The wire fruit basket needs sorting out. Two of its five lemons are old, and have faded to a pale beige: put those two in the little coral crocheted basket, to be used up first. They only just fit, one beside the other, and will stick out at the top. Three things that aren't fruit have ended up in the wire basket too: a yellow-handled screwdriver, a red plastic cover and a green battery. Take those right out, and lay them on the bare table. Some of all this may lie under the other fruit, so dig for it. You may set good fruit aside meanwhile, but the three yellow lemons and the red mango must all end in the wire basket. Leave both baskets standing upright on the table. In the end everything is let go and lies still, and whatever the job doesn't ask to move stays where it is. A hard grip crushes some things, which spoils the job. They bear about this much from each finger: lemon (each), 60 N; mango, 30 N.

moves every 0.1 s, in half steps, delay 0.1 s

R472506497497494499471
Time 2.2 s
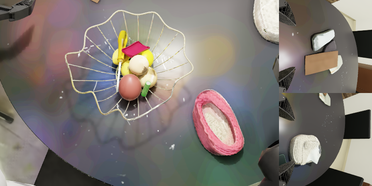C579 R569653302506558581600499494093e518647197 L413690355549558565581496442093e382648230

R443512495494488501471
R427516493492486501477
R427514493491486500490
R427514493491484500500e516496473
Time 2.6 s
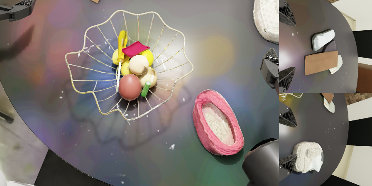C579 R558655301500561579600499501065e518647194 L413690355549558565581496442093e382648230

R426512496493484499500e520496476
R427512493493484499500
R424510492494484501500
R429518492493486499500
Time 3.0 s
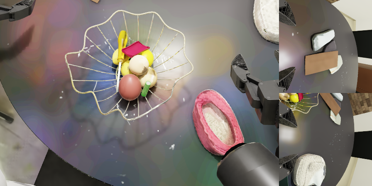C579 R543657300492566575599499511065e520647190 L413690355549558565581496442093e382648230

R430526494491486500500
R431530493491484500500
R434530494493484499500
R433534493492486497500
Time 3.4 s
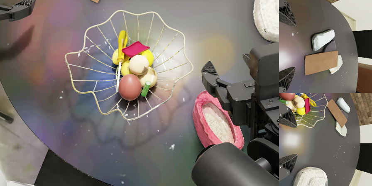C579 R530662298485570570598499522065e521646188 L413690355549558565581496442093e382648230

R433534493492486497500
R433534493493484499500
R435536492493486499500e482504499
R437536491490486498500e479504503
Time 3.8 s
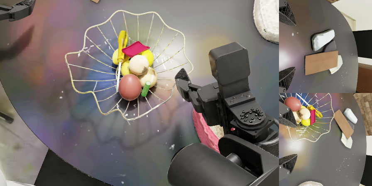C579 R517669297480574565595499531065e520647187 L413690355549558565581496442093e382648230

R431536492491484500500
R432536495493484499500
R440534494493488499500
R461522496495492498500
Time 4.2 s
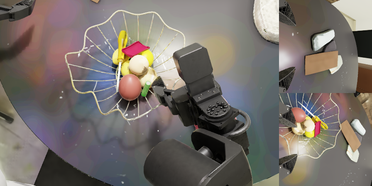C579 R504676295474578558591500541065e516647187 L413690355549558565581496442093e382648230

R469514499497492497500
R469516499497492497500
R471516498497494499500e485502500
R478514499497496499500e482502499
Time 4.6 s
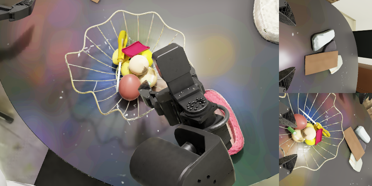C579 R497680295472579554589500546065e516647188 L413690355549558565581496442093e382648230

R479512496
R481510497498496501500
R484508498
R486508498499496498500
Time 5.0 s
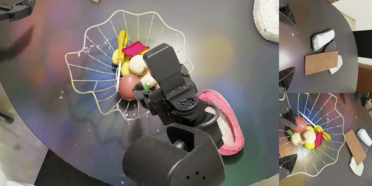C579 R494682294472580553588500548065e513648189 L413690355549558565581496442093e382648230

R486508498
R487508499497496499500
R490506498
R496502500e493502499
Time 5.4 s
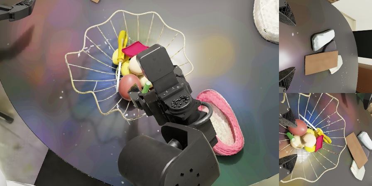C579 R491684294471581551587500550065e513648189 L413690355549558565581496442093e382648230

hold
hold
hold
hold
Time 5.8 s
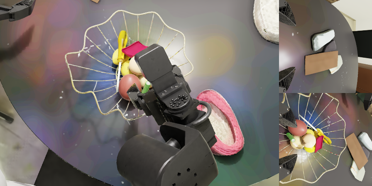C579 R491684294471581551587500550065e512648189 L413690355549558565581496442093e382648230

R493520514
R484540529
R479550531
R479550531
R479550531
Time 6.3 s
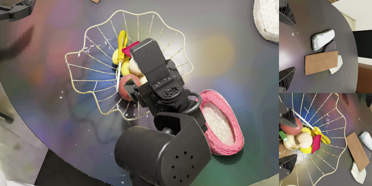C579 R488691300471581551586499550065e507649191 L413690355549558565581496442093e382648230

R481550531e499500518
R486536524e515500515
R495522518
R493516510
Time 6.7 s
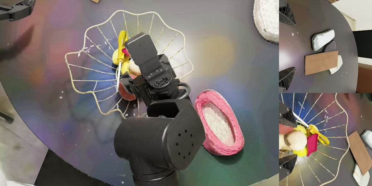C579 R484699306471581551587500550065e505649194 L413690355549558565581496442093e382648230

R495514504
R498510501500502500469e521498502
R501508497500502500469e522498501
R505504496499500498476
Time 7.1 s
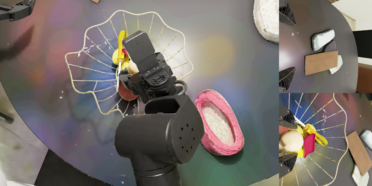C579 R483701307470580552587500549052e506649195 L413690355549558565581496442093e382648230

R503504497497500499487
R503504497497500499487
R503504497499500498487
R505492496
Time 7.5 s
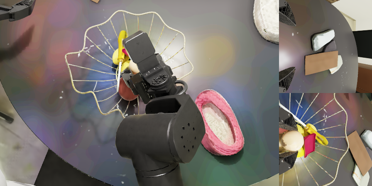C579 R483701307471580552587500550047e508649196 L413690355549558565581496442093e382648230

R506480495
R508458494
R510438498
R510422502e545492526
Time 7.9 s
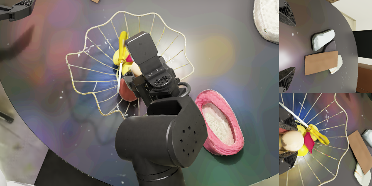C579 R485697304472582550587500549047e510648196 L413690355549558565581496442093e382648230

R512416501e551490532
R507442506
R498474510
R495494504
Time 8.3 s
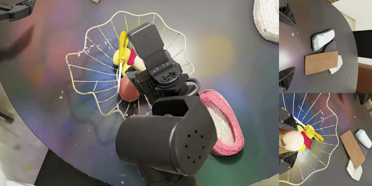C579 R488685304472581551587499549047e517647200 L413690355549558565581496442093e382648230

R497494503
R497494503
R497494503
R496496502
R498496501
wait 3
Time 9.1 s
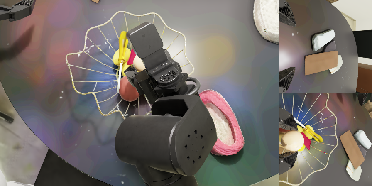C579 R487685304471581551587499549047e518647200 L413690355549558565581496442093e382648230

hold
R514486487497490499490 L510496493499510503460
R531474475494480496490 L518494487497520503460
R553468472494476492490 L524492485496528506460e433484528
R555468467492474493490 L525492482494530507463e427480533
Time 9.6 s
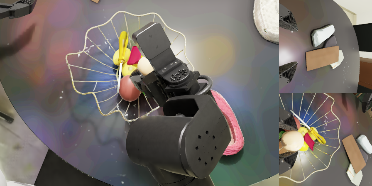C579 R491682300467583545582501558047e527644201 L416689353555560559575496434064e378647232

R547476472495480494490 L515496485497524508479
R547482472497478493490e549474482 L521496484497524508489
R553486461495474494490e551472473 L528492483497530508500
R553494467495482494490 L521492488498524505500
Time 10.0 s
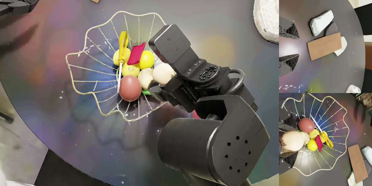C579 R500677293463586535569500572047e542637200 L420688349562564545561497421035e367644238

R551502466494482492490 L520494487498524505500
R555508460494476492490 L527492481499530507500
R553508466495480494490 L521492488501524506500
R553520466494482492490 L521492488499524507500
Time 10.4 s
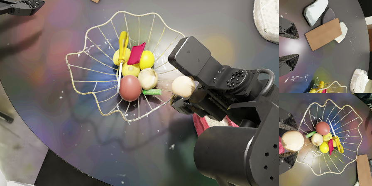C579 R510677286463589526556500583047e551631194 L425686346566567533546498411035e362641244

R553530461494476492490 L525492482499528507500
R546528466494482492490 L521492488501524506500
R547532468494482492490 L520496487499524507500
R547538464494474492490 L526492484501530508500
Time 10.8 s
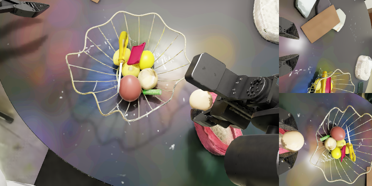C579 R519681279464592517542499591047e557625188 L429685343568571520529499404035e358638250

R546536466494482492490 L521492488503524507500
R543536468497482493490 L518494487501524508500
R544542467498476490490 L523494483501528508500
R543538470496482491490 L519492489502524505500
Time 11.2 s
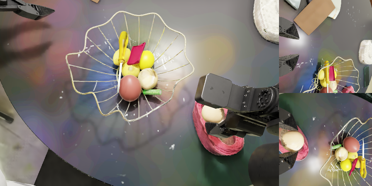C579 R527689273468594509525499597047e561620184 L434684339567574507510501400035e357634257

R539540469497480493490 L520494487501524506500
R544548465498476490490 L522494486501528508500
R540544467496482491490 L519494489503524507500
R519540483496492495490 L523494488505526506500
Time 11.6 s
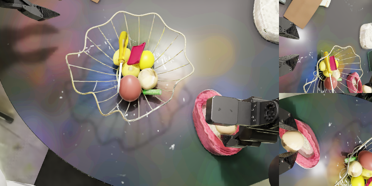C579 R535697266473596503508500600047e563616182 L439682336564577496491502400035e357631264

R506540495 L529492481506534508500
R500530500 L532490479506538508500
R502520499 L530490480506538508500
R501512502 L531492482506538508500
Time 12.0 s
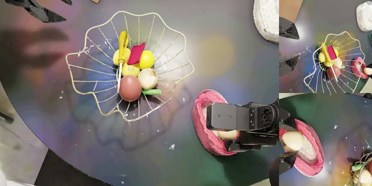C579 R537703265474597501506501600047e563617182 L445680332557580484466505406035e360629271

R501508502 L533492481508538507500
R501504502503500501514 L535492480509538505500
R500502500502500499512 L534494478509538505500e522480539
R503490497500500500509 L535498480509538505500e522476540
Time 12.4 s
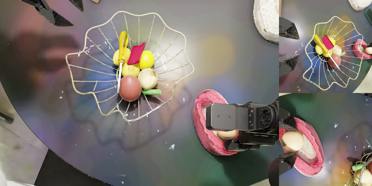C579 R537704265474597502506500600051e562617182 L451679327547584473441508419035e365626278

R504478498 L530500480509538505500
R508460499 L530506480509538505500
R506448499 L534508478509538505500
R507438501 L534512478510536502500
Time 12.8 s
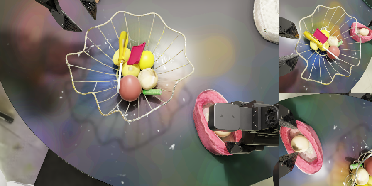C579 R537698265474596501506500600057e564615181 L458679323536587467421510440035e371623285

R507438501 L533514481509536500500e531480530
R505462502 L517510488504522500500e514476527
R503488501 L516510491507522501500
L520516487510532502500
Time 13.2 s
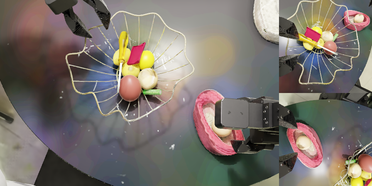C579 R538689265474597502506500600057e566611180 L463681319529589465410513459035e377621289

L519510489504522500500
L517510490504518500500
L516512491506522499500e524480520
L520512487504524500500e525478522
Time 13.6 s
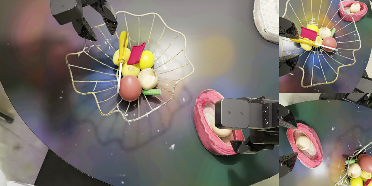C579 R538689265474597502506500600057e566611180 L467684316523591465404515476035e382620291

L507508497503514503500
L508506494502510499500
L509506496504512498500
L511506495504514498500
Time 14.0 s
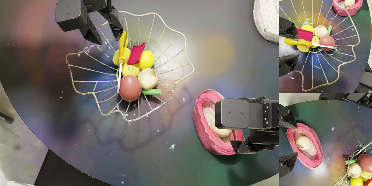C579 R538689265474597502506500600057e566611180 L469686315519592465402515487035e386617294

L513506494504512498500e516486512
L511508495504512498500e515484513
L506506495503512501500
L504504498501506502500
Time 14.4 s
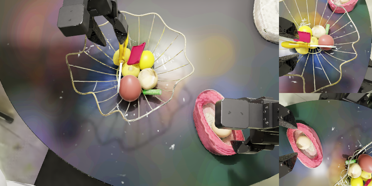C579 R538689265474597502506500600057e566611180 L471687314517592466401517497035e389615296

hold
hold
hold
hold
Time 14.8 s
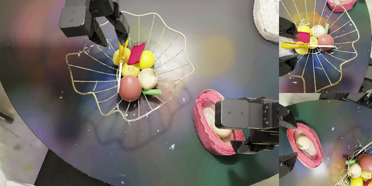C579 R538689265474597502506500600057e566611180 L471687314516592465401516498035e390615296

L506522489
L511544480
L511556471
L511558471
L509544476
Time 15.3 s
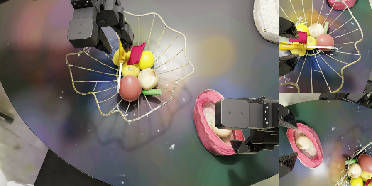C579 R538689265474597502506500600057e566611180 L474695310516593466401516498035e392617294

L505530482
L502518490
L501514493
L502508495500502500471
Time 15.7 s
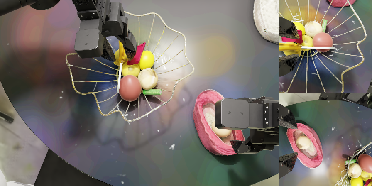C579 R538689265474597502506500600057e566611180 L475701308516593466401516498035e394619293

L500506496500502500471
L501504497499500498479
L500502500500500500490
L500502500500500500490
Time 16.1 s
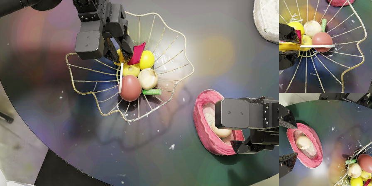C579 R538689265474597502506500600057e566611180 L475701307516593466401516499017e395619293

L499502498500500500490
L501490497
L504478494
L510458489
L514446487
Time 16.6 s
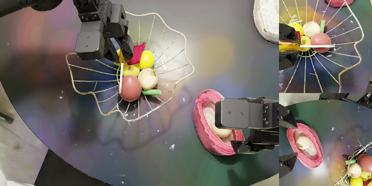C579 R538689265474597502506500600057e566611180 L475698306515593466401516499017e394619293

L519430485
L520420482
L516446491
L507480501
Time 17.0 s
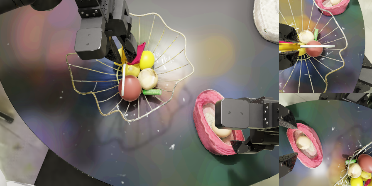C579 R538689265474597502506500600057e566611180 L479686303515593465401516499017e391618294

L497498503
L499498503
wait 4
L490472507504500500490
L478448510508500503490
L461448520510500502490
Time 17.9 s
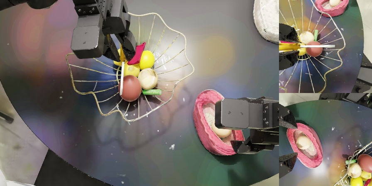C579 R538689265474597502506500600057e566611180 L477682303514593467401515500017e389617295

L447464524510502502490
L440474527508502503490e445460514
L439480525508502503490e447458513
L432490530511502504490
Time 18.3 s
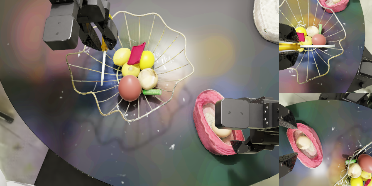C579 R538689265474597502506500600057e566611180 L467674308513595473401514501017e379611296

L433496526509502505490
R487490510497502497469 L433500526509500505490
R471482519493506494469 L433504528510500502490
R457476530494504496477 L435506527508500503490e453470493
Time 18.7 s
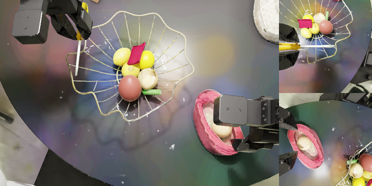C579 R538688266476597499509503600043e566612183 L453673314510597479401511503017e369606296

R450472535494504496491 L438522523509500505490e460476494
R447468543493506494500e491518578 L442534522509502505490
R441466544491504495500e492508591 L443540519507502506490
R466478531496500495500 L463528510
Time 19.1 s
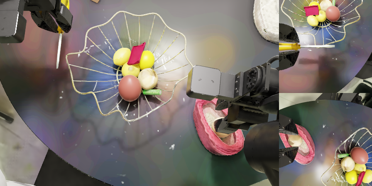C579 R528683272479597493514510598027e563618195 L441677319507599485400508504017e361603294

R466480531496502495500 L476538504503500503490
R456476533489508494500 L476558506507500501490
R441470544491506495500e490476605 L467570504507500506490
R467482530496502495500e506464567 L478544499
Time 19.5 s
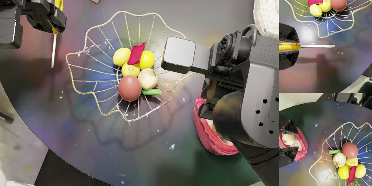C579 R519678278481597488519516597027e560619210 L435686322506599491400506505017e359604292

R472486530495500494500 L489546496503500503490
R455490536489506494500 L496564500505500502490
R443488545489506494500 L492576493504500505490
R463502534492506493500 L499576492506500504490
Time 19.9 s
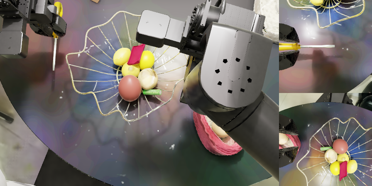C579 R510675284483597482524522595027e557614225 L433697323503600495400504505017e360607291

R478518523495504494500 L502576490506502504490
R482528514494504496500e481486537 L505576487506502504490
R481530515492504497500e479482540 L504558489
R482530519493504494500 L501542488
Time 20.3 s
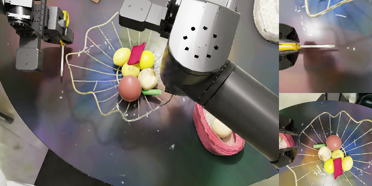C579 R504679288485596477528526592027e552611236 L433711323501600501400501505017e363612290

R481534517494506496500 L498526496
R482534514492506497500 L499520494
R485530511492504497500e476488530 L500516496
R486528508495504498500e482484528 L500512496
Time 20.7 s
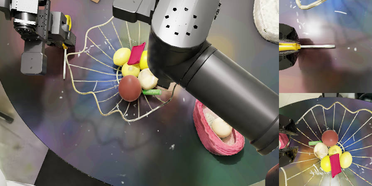C579 R500686291486595472533531589027e545611242 L433715323501600501400501505017e364614289

R495520513497504497500 L500508496498500501518
R493520508497502497500 L502506495498500501518
R492516506497502497500 L501492493500502500515
R494516505e488490516 L499480494500502500506
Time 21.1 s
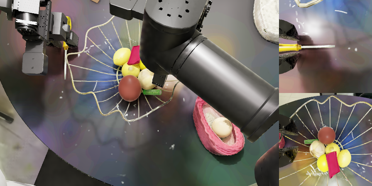C579 R498690293487594470535533587027e542610246 L433716323501600500400501505030e365614289

R497512503e493486514 L501464497
R501504506 L501456502
R498502505499500498500 L503462503e489498496
R499502503 L501472502e491500495
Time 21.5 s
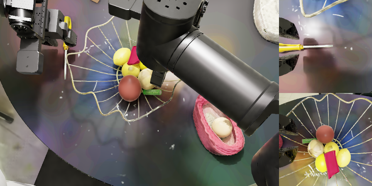C579 R497692294487594469536534587027e540609248 L433709322500600500400500505034e362612289

L501478497
L498482496
Re501486508 L501484497
R500502500e501484508 L502486499
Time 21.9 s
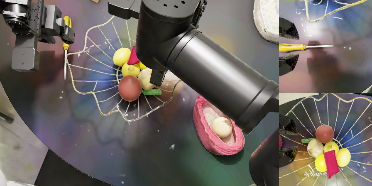C579 R497693293487594468537535586027e540608249 L433704322501600500400501505034e361611289

R504500505 L501486502
L501486502
L501486502
L500490500
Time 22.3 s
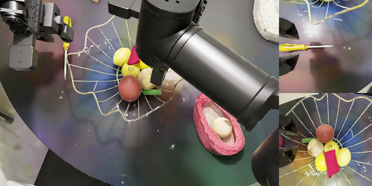C579 R498693294487594468536534587027e540607249 L433702322501600500400501505034e360610289

hold
hold
hold
hold
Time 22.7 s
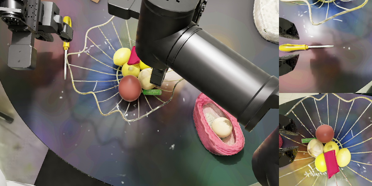C579 R497693294487594468536534587027e540607249 L433701322501600500400501505034e360610289

R500508496503502507500
R501518493507504515500
R506528484508508523500
R503532481510508526500
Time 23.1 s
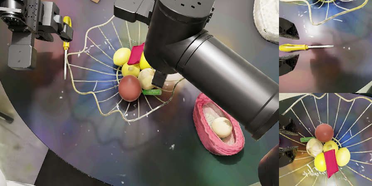C579 R498695293480594472535533588027e543610245 L433701322501600500400501505034e360610289

R495546478505506515500
R483558477
R481546482
R491530489
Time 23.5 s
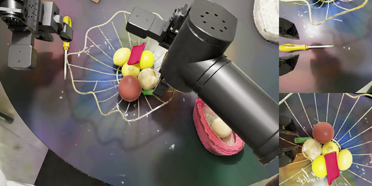C579 R496704290471593476535534588027e546616237 L433701322501600500400501505034e360610289

R496516495
R496512495
R499508498500500500473
R501504497500500500473
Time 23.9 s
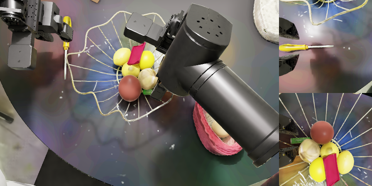C579 R495707289471592476534534588023e545618237 L433701322501600500400501505034e360610289

R504502498500500500483
R504502498500500500487
R502502499500502500487
R502502499500502500487
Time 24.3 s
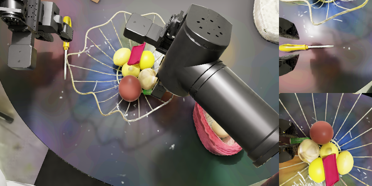C579 R495708289470592476534534588014e545618237 L433701322501600500400501505034e360610289

R502490495
R503478492
R500458491
R498442490
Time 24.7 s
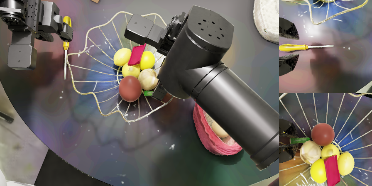C579 R495705287471592476535534587014e547617236 L433701322501600500400501505034e360610289

R495428489
R496422486
R496452495
R497482503
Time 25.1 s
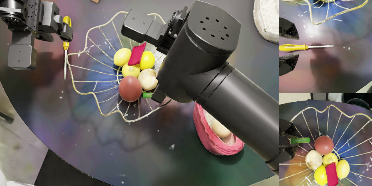C579 R495692284471592476535534587014e551613235 L433701322501600500400501505034e360610289

hold
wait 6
R507470506506500504490
R515440509511502506490
R549432526517504510490
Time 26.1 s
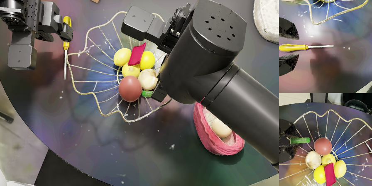C579 R496687285469593479534532588014e554611233 L433701322501600500400501505034e360610289

R574438537521502513490
R584464537517506510490
R570484530513504510490
R565494528513504510490
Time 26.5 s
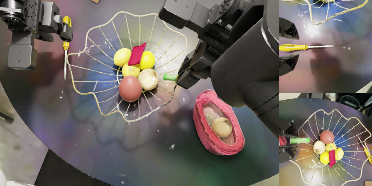C579 R509677292461592491533523592014e563606224 L433701322501600500400501505034e360610289

R547498521509506505490
R548506518507506506490
R553512525510502509490
R574518528511506506490
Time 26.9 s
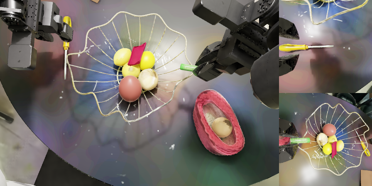C579 R519676297456590499533517593014e566605218 L433701322501600500400501505034e360610289

R545512517509506505490e501512482
R539528513507506506490e496520482
R538546516510504509490
R549560517510506509490
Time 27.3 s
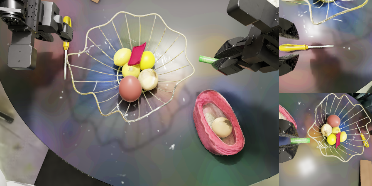C579 R529680302452587508535512593014e566607214 L433701322501600500400501505034e360610289

R530540508505504506490
R517546503505506506490
R508560507512504508490
R515578500510506509490
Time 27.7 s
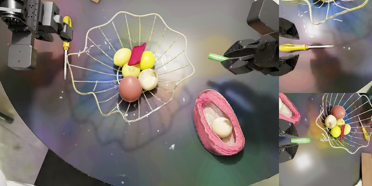C579 R535689305448584515537506593014e565611212 L433701322501600500400501505034e360610289

R510554498505506506490
R502554495505506506490
R496562500510504509490
R496580491509506509490
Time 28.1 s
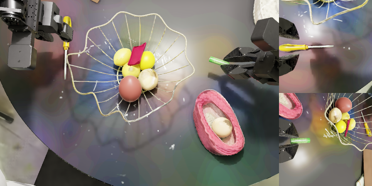C579 R536701305444579523540502592014e562616211 L433701322501600500400501505034e360610289

R499556492504506505490
R499538494
R500528500
R499524498
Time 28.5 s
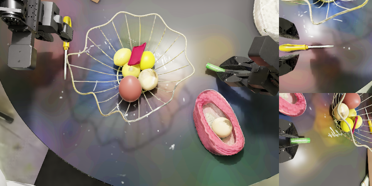C579 R536711304442577527542500591014e558621212 L433701322501600500400501505034e360610289

R501520497
R500514500e487512506
R500510500
R497504499501500502518
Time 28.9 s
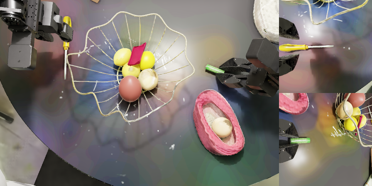C579 R536714305442577527542500591014e556623214 L433701322501600500400501505034e360610289

R499504498500500500518
R499504498500500500515
R499504498500500500506
R499504498
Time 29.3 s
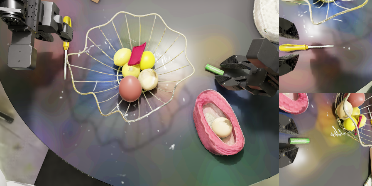C579 R536714305442577527542500591029e555623214 L433701322501600500400501505034e360610289

hold
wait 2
R502488499
R505476498
R509458496
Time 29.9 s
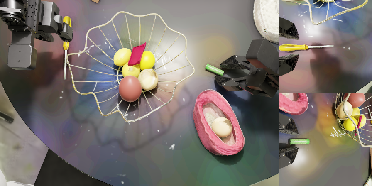C579 R536713304442577527542500591030e556622213 L433701322501600500400501505034e360610289

R510448493
R511438495
R513434494
R494444496501492493500
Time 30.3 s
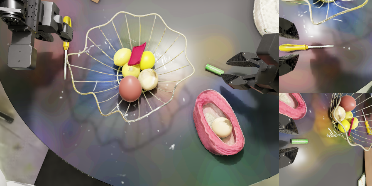C579 R539703303442577527543500590030e561618208 L433701322501600500400501505034e360610289

R475458498502486486500
R452454502505478482500
R450450501505474478500
R446446502509472476500
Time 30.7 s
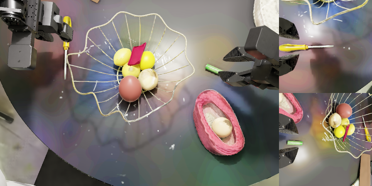C579 R534693303448583523533495594030e565614206 L433701322501600500400501505034e360610289

R446448502512472477500
R447452500511472480500e502496505
R447452500511472480500e500498509
R444454503514472483500
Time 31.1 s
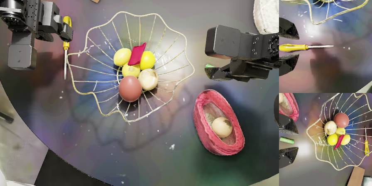C579 R524683303459589520511484598030e566611207 L433701322501600500400501505034e360610289

R442458502516472482500
R439480501516472482500
R432496500517470484500
R434512499518472486500
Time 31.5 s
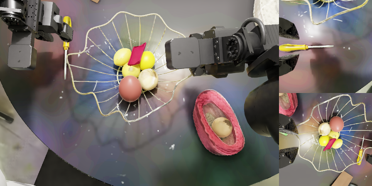C579 R512677304467592523489472595030e565611209 L433701322501600500400501505034e360610289

R436518498518472487500
R439526496517472488500
R441528496517472490500
R463516497509482496500
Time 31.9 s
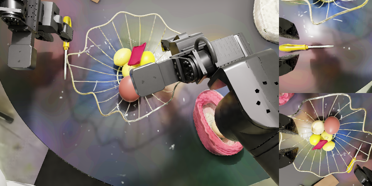C579 R500681305471591530467461586030e563614211 L433701322501600500400501505034e360610289

R469516494507486497500
R470518500513484494500e489516500
R465520496511482495500
R480514494505490498500
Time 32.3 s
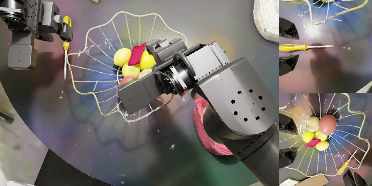C579 R493684305470589534455455577030e561616212 L433701322501600500400501505034e360610289

R485510496504492498500
R481510497505490498500
R484512498505492498500
R486510498504494498500
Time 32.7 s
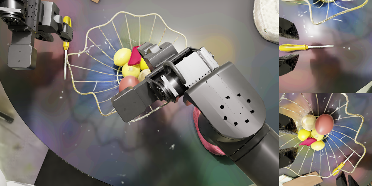C579 R489686305469588536450453572030e560617212 L433701322501600500400501505034e360610289

R488508497504494498500
R486508498504492498500
R488510497504492498500
R490508498504494498500
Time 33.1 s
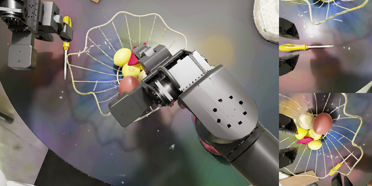C579 R487688305469587538446451568030e560618213 L433701322501600500400501505034e360610289

R496504500
hold
hold
hold
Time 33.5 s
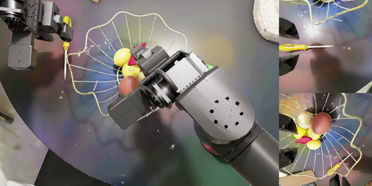C579 R486688305468587538444450566030e560618213 L433701322501600500400501505034e360610289

R499510498503500501496
R499520498504500505500
R500536496505500506500
R503542497506502508500
R493550503
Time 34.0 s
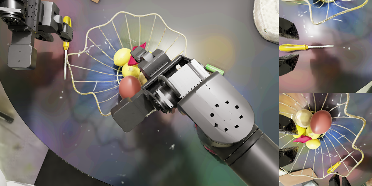C579 R485692306465583543446445564027e559619211 L433701322501600500400501505034e360610289

R486554513
R481540515
R489528509
R496516506
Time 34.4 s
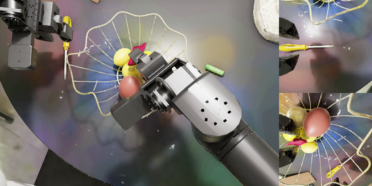C579 R483701308464583543447444564027e556623213 L433701322501600500400501505034e360610289

R495510504
R499506503499500498473
R500504500499500498473
R502502499500500500483
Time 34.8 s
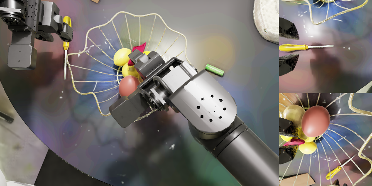C579 R481702309464583543447444564014e554624214 L433701322501600500400501505034e360610289

R505504498499500498491
R505506498499500498491
R505504498499500498491
R506492495
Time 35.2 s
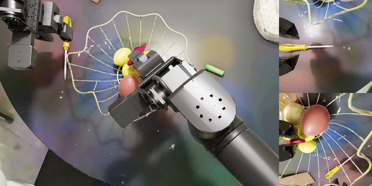C579 R481702309463583543447444563010e555623214 L433701322501600500400501505034e360610289

R507482492
R507460492
R505440491
R505424491
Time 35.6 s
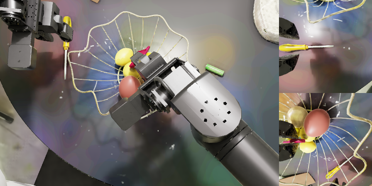C579 R483698307465584542446445564009e557622213 L433701322501600500400501505034e360610289

R506418489
R501446497
R497478503e499502494
R496494502e496506495
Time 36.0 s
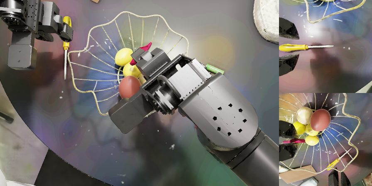C579 R485686305465583542446445564009e561618210 L433701322501600500400501505034e360610289

R496496500
R496496502
R496496502
R496498502
hold
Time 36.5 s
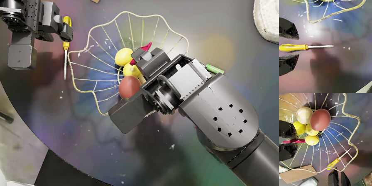C579 R484686305465583542446445564009e560619210 L433701322501600500400501505034e360610289

hold
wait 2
R512472508505504502492
R524444514508506503492
R542418525512508501492
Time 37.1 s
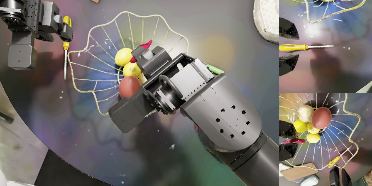C579 R486682306464582545448443563009e561618209 L433701322501600500400501505034e360610289

R555406535513510501492
R562430540513510501492
R559458539512508501492
R560472537509508500492
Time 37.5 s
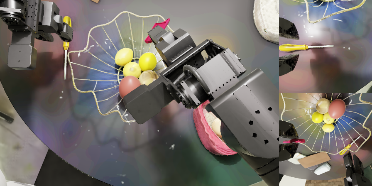C579 R496667313466577554453436561009e566612206 L433701322501600500400501505034e360610289

R542482525506506499492
R536510521506504499492
R542534525509504500492
R558550527506508499492
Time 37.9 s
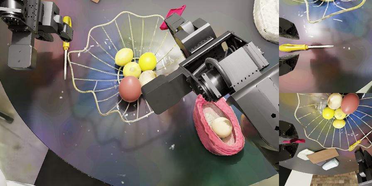C579 R504666319467573560455432558009e567610205 L433701322501600500400501505034e360610289

R537538514
R530542513504504500492
R528550518509504500492e487524495
R539568513506508499492e484528494
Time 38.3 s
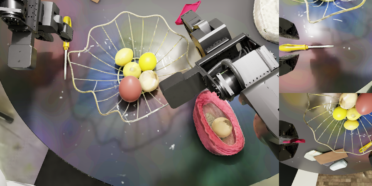C579 R513674324470569565457429556009e567611204 L433701322501600500400501505034e360610289

R525544511504506500492
R525546511504504498492
R525556517507504501492
R532572512504506500492
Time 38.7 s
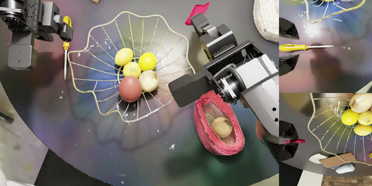C579 R518683328472566570460426553009e564615204 L433701322501600500400501505034e360610289

R522550505
R518548507504504500492
R524556515509504500492
R531574510505506498492
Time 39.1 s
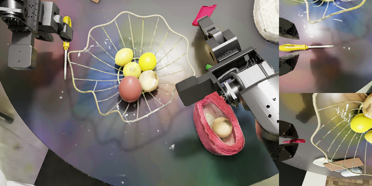C579 R523694331474562574462423551009e561619206 L433701322501600500400501505034e360610289

R520552506
R506536499
R502528499
R499526498
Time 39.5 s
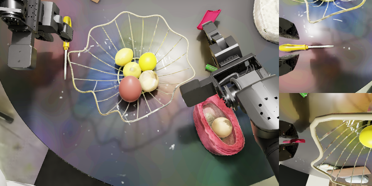C579 R527703332476560576462422550009e558622208 L433701322501600500400501505034e360610289

R499520498
R499512498
R499510498
R499506498500500500518
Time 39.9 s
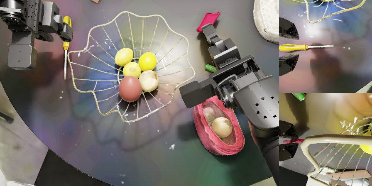C579 R527706332477561576462422550009e556624209 L433701322501600500400501505034e360610289

R499502498500500500518
R499502498500500500515
R499502498500500500506
hold
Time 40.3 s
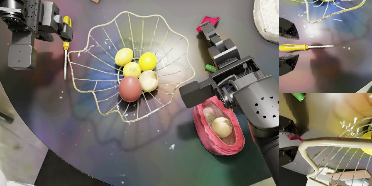C579 R527707332476560576462422550024e556624209 L433701322501600500400501505034e360610289

hold
hold
hold
R502494490
R505486482
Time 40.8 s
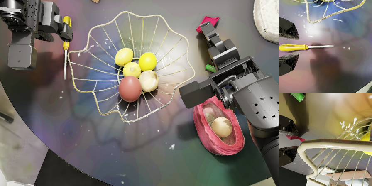C579 R527707332476560576462422550025e557623208 L433701322501600500400501505034e360610289

R510474474
R512462468
R511446471
R508436474
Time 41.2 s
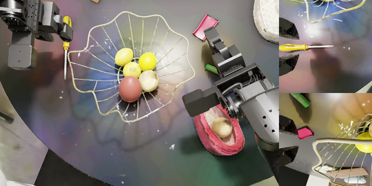C579 R529701326477561576462422550025e561620202 L433701322501600500400501505034e360610289

R496444482495506502540
R485462485487514501540
R468462483482518504532e495508489
R462454480476520506514
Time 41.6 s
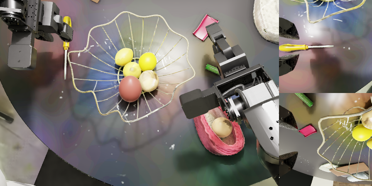C579 R528692321482566573466427559058e564616198 L433701322501600500400501505034e360610289

R461448480477522508505
R459448481477522508500
R458452479475520509500
R457448482478520510500
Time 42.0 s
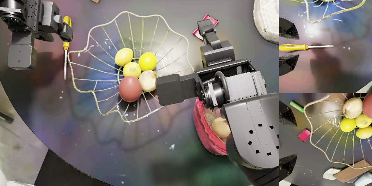C579 R522684316491579560481439577066e562619199 L433701322501600500400501505034e360610289

R457448482478520510500
R453452479479520512500
R450474476480520513500
R448498471478518514500
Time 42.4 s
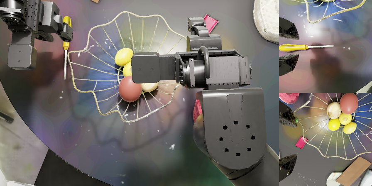C579 R514675310494588546499453588066e557623206 L433701322501600500400501505034e360610289

R452524471476518515500
R456536476476518515500
R460546474476518515500
R461548476477518517500
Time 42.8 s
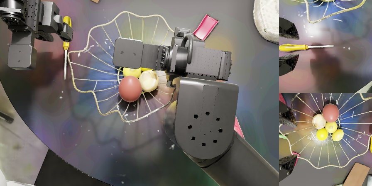C579 R505681304489594532517470594066e550628213 L433701322501600500400501505034e360610289

R464550474478518519500
R473542479483514516500
R479532483486512513500
R490518491493508508500
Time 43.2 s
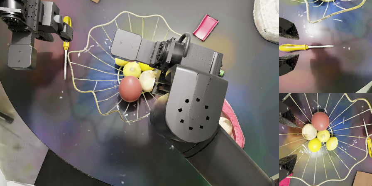C579 R498690299481596520530486594066e544632214 L433701322501600500400501505034e360610289

R489514494494504507500
R490516493493506508500
R489516494493506508500
R491514495496506506500
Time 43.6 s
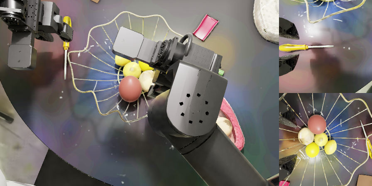C579 R495693297477596516534493594066e542634214 L433701322501600500400501505034e360610289

R493512494496504506500
R493512494495504504500
R495510498495504504500
R492510497496504506500
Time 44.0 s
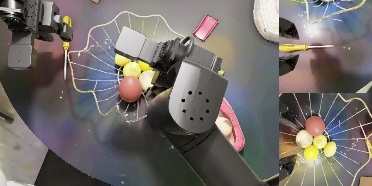C579 R494696296474596514537497593066e540635214 L433701322501600500400501505034e360610289

R497506497
R497502497
hold
hold
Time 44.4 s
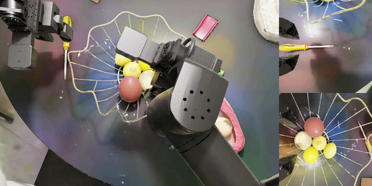C579 R493697295472595513539499592066e539636213 L433701322501600500400501505034e360610289

hold
R494522505499500503500
R486544508500500504500
R486556502500500504500
R486556502500500504500
R489544500
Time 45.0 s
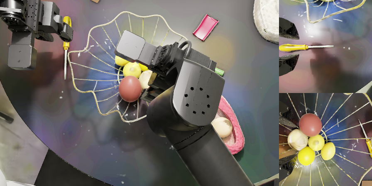C579 R490705297469594514538499592066e536638212 L433701322501600500400501505034e360610289

R493530499
R494518501
R494514501
R496506500499498503468
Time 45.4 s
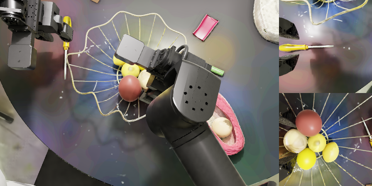C579 R489711298469594513539500592067e534639212 L433701322501600500400501505034e360610289

R497502499499498503468
R500500500500500500476
R501502497500500500482
R501502497500500500482
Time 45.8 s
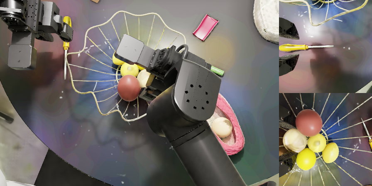C579 R489711298468594513538500592054e534639212 L433701322501600500400501505034e360610289

R501502497500500500482
R505492498
R513480499
R522460501
R529446507
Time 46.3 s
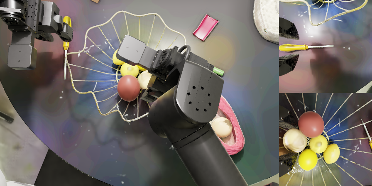C579 R490709296468594512538501593054e535639211 L433701322501600500400501505034e360610289

R535434509
R538428507
R524454509
R509484509
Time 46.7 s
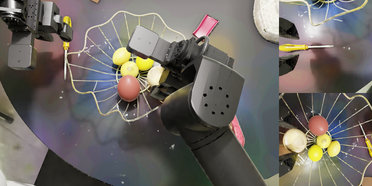C579 R497698297468594512538501592054e541636211 L433701322501600500400501505034e360610289

R501498502
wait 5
R497468503499498498490
R495438504498496496490
R496452511
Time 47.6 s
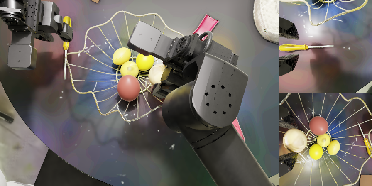C579 R497693297468594511538501593054e543634213 L433701322501600500400501505034e360610289

R509456500501494497490
R519446485499494498490
R525430491503494497490
R516456497e537462514
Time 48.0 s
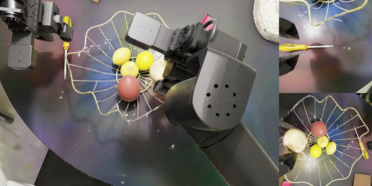C579 R499682295469595510534501594054e547630215 L433701322501600500400501505034e360610289

R530476489501496497490e546460495
R552484468498494496490
R563482465500496496490
R539488478
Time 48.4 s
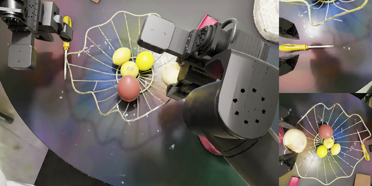C579 R506676291471595509530500595054e556623213 L433701322501600500400501505034e360610289

R536506477499496498490e529476472
R546520466499494498490e533470457
R564526463498496495490
R537516475
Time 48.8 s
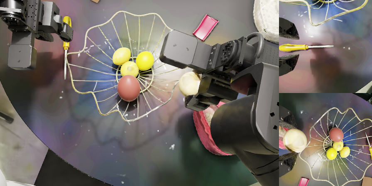C579 R516677286472596508527499596054e562618205 L433701322501600500400501505034e360610289

R531530482499498498490
R534546478499496498490
R543560470497496497490
R527538481
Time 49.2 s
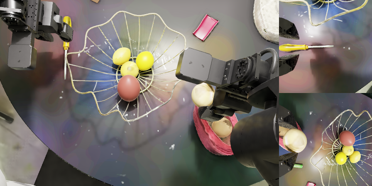C579 R523684281473596507523499597054e564616198 L433701322501600500400501505034e360610289

R521544484497498499490
R521558488499496498490
R528572479497496497490
R515546485
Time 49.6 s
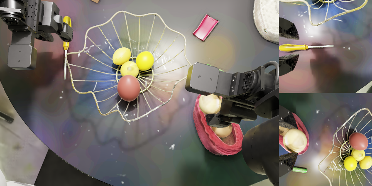C579 R527695279474596506520499598054e564616194 L433701322501600500400501505034e360610289

R509536490
R502538499
R500534496
R498522496
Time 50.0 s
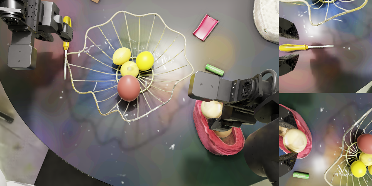C579 R529702278474597505520500598054e563618194 L433701322501600500400501505034e360610289

R499514498
R499510498
R499506498499500498514
R499504498499500498512
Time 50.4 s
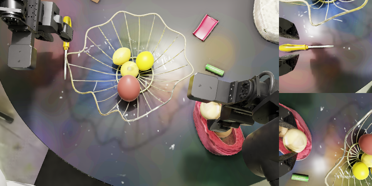C579 R529705277475597505520500598055e563619194 L433701322501600500400501505034e360610289

R499502498500500500509
hold
hold
hold
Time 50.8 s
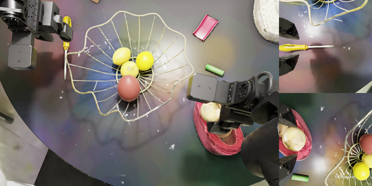C579 R529705277475597505520500598064e563619194 L433701322501600500400501505034e360610289

hold
R502488499 L498494501496500502500
R502476499 L496486502492500501500
R504458500 L495470504487500501500
R505446502 L494458505483500501500
R507436506 L492450512478498501500
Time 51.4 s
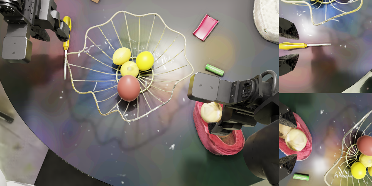C579 R529699276475597505520500598064e564617193 L431697321499600492400500506034e361608291

R506432504 L490446513477498502500
R510436502501500502500 L490448513480498500500
R513444501502500504500 L491454510480500500500
R517456499 L495472509487500501500
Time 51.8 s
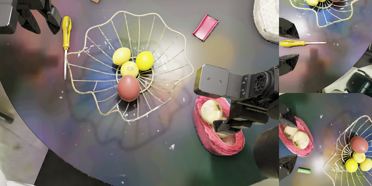C579 R530687276474596505520501598064e567612192 L429686322499597475400500505034e364605294

R514468498502500504500 L501490508
R510476498e503494488 L502496499497500499500
R510482498e501498488 L499496498e502480510
R505486498 L500496500e503476512
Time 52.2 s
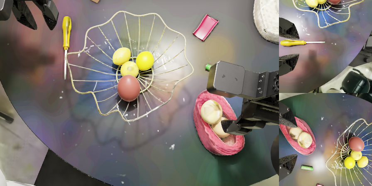C579 R533680276472596505520500598064e569609190 L429683323499596471400501505034e366604296

R505488498501500502500 L495496502499502503500
R505488498
R506488499 L500498500
R505488498501500502500 L501496497498500501500
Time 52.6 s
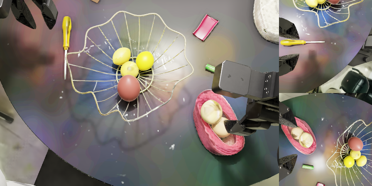C579 R534678276471596506520500598064e569608189 L428682323498595470400500505034e367601297

R504492498 L502498499
Le502488505
Le502488505
hold
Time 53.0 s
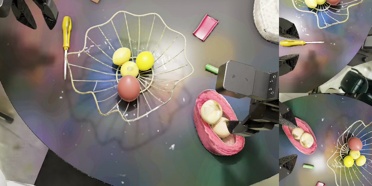C579 R535677275470595506520500598064e570607189 L429682323498595469400500505034e367600298

hold
hold
hold
hold
hold
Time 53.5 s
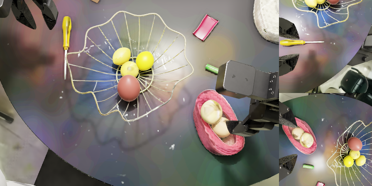C579 R535677275470595506520500598064e570607189 L428682323498595469400499505034e367600298

hold
hold
hold
hold
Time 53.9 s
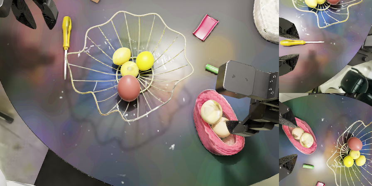C579 R535677275470595506520500598064e570607189 L428682323498595469400500505034e367600298

hold
hold
hold
hold
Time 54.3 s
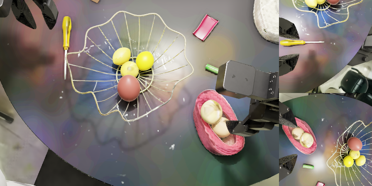C579 R535677275470595506520500598064e570607189 L428682323498595469400500505034e367600298

hold
hold
hold
hold
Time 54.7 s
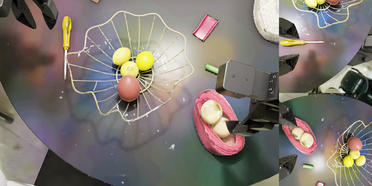C579 R535677275470595506520500598064e570607189 L428682323498595469400500505034e367600298

done
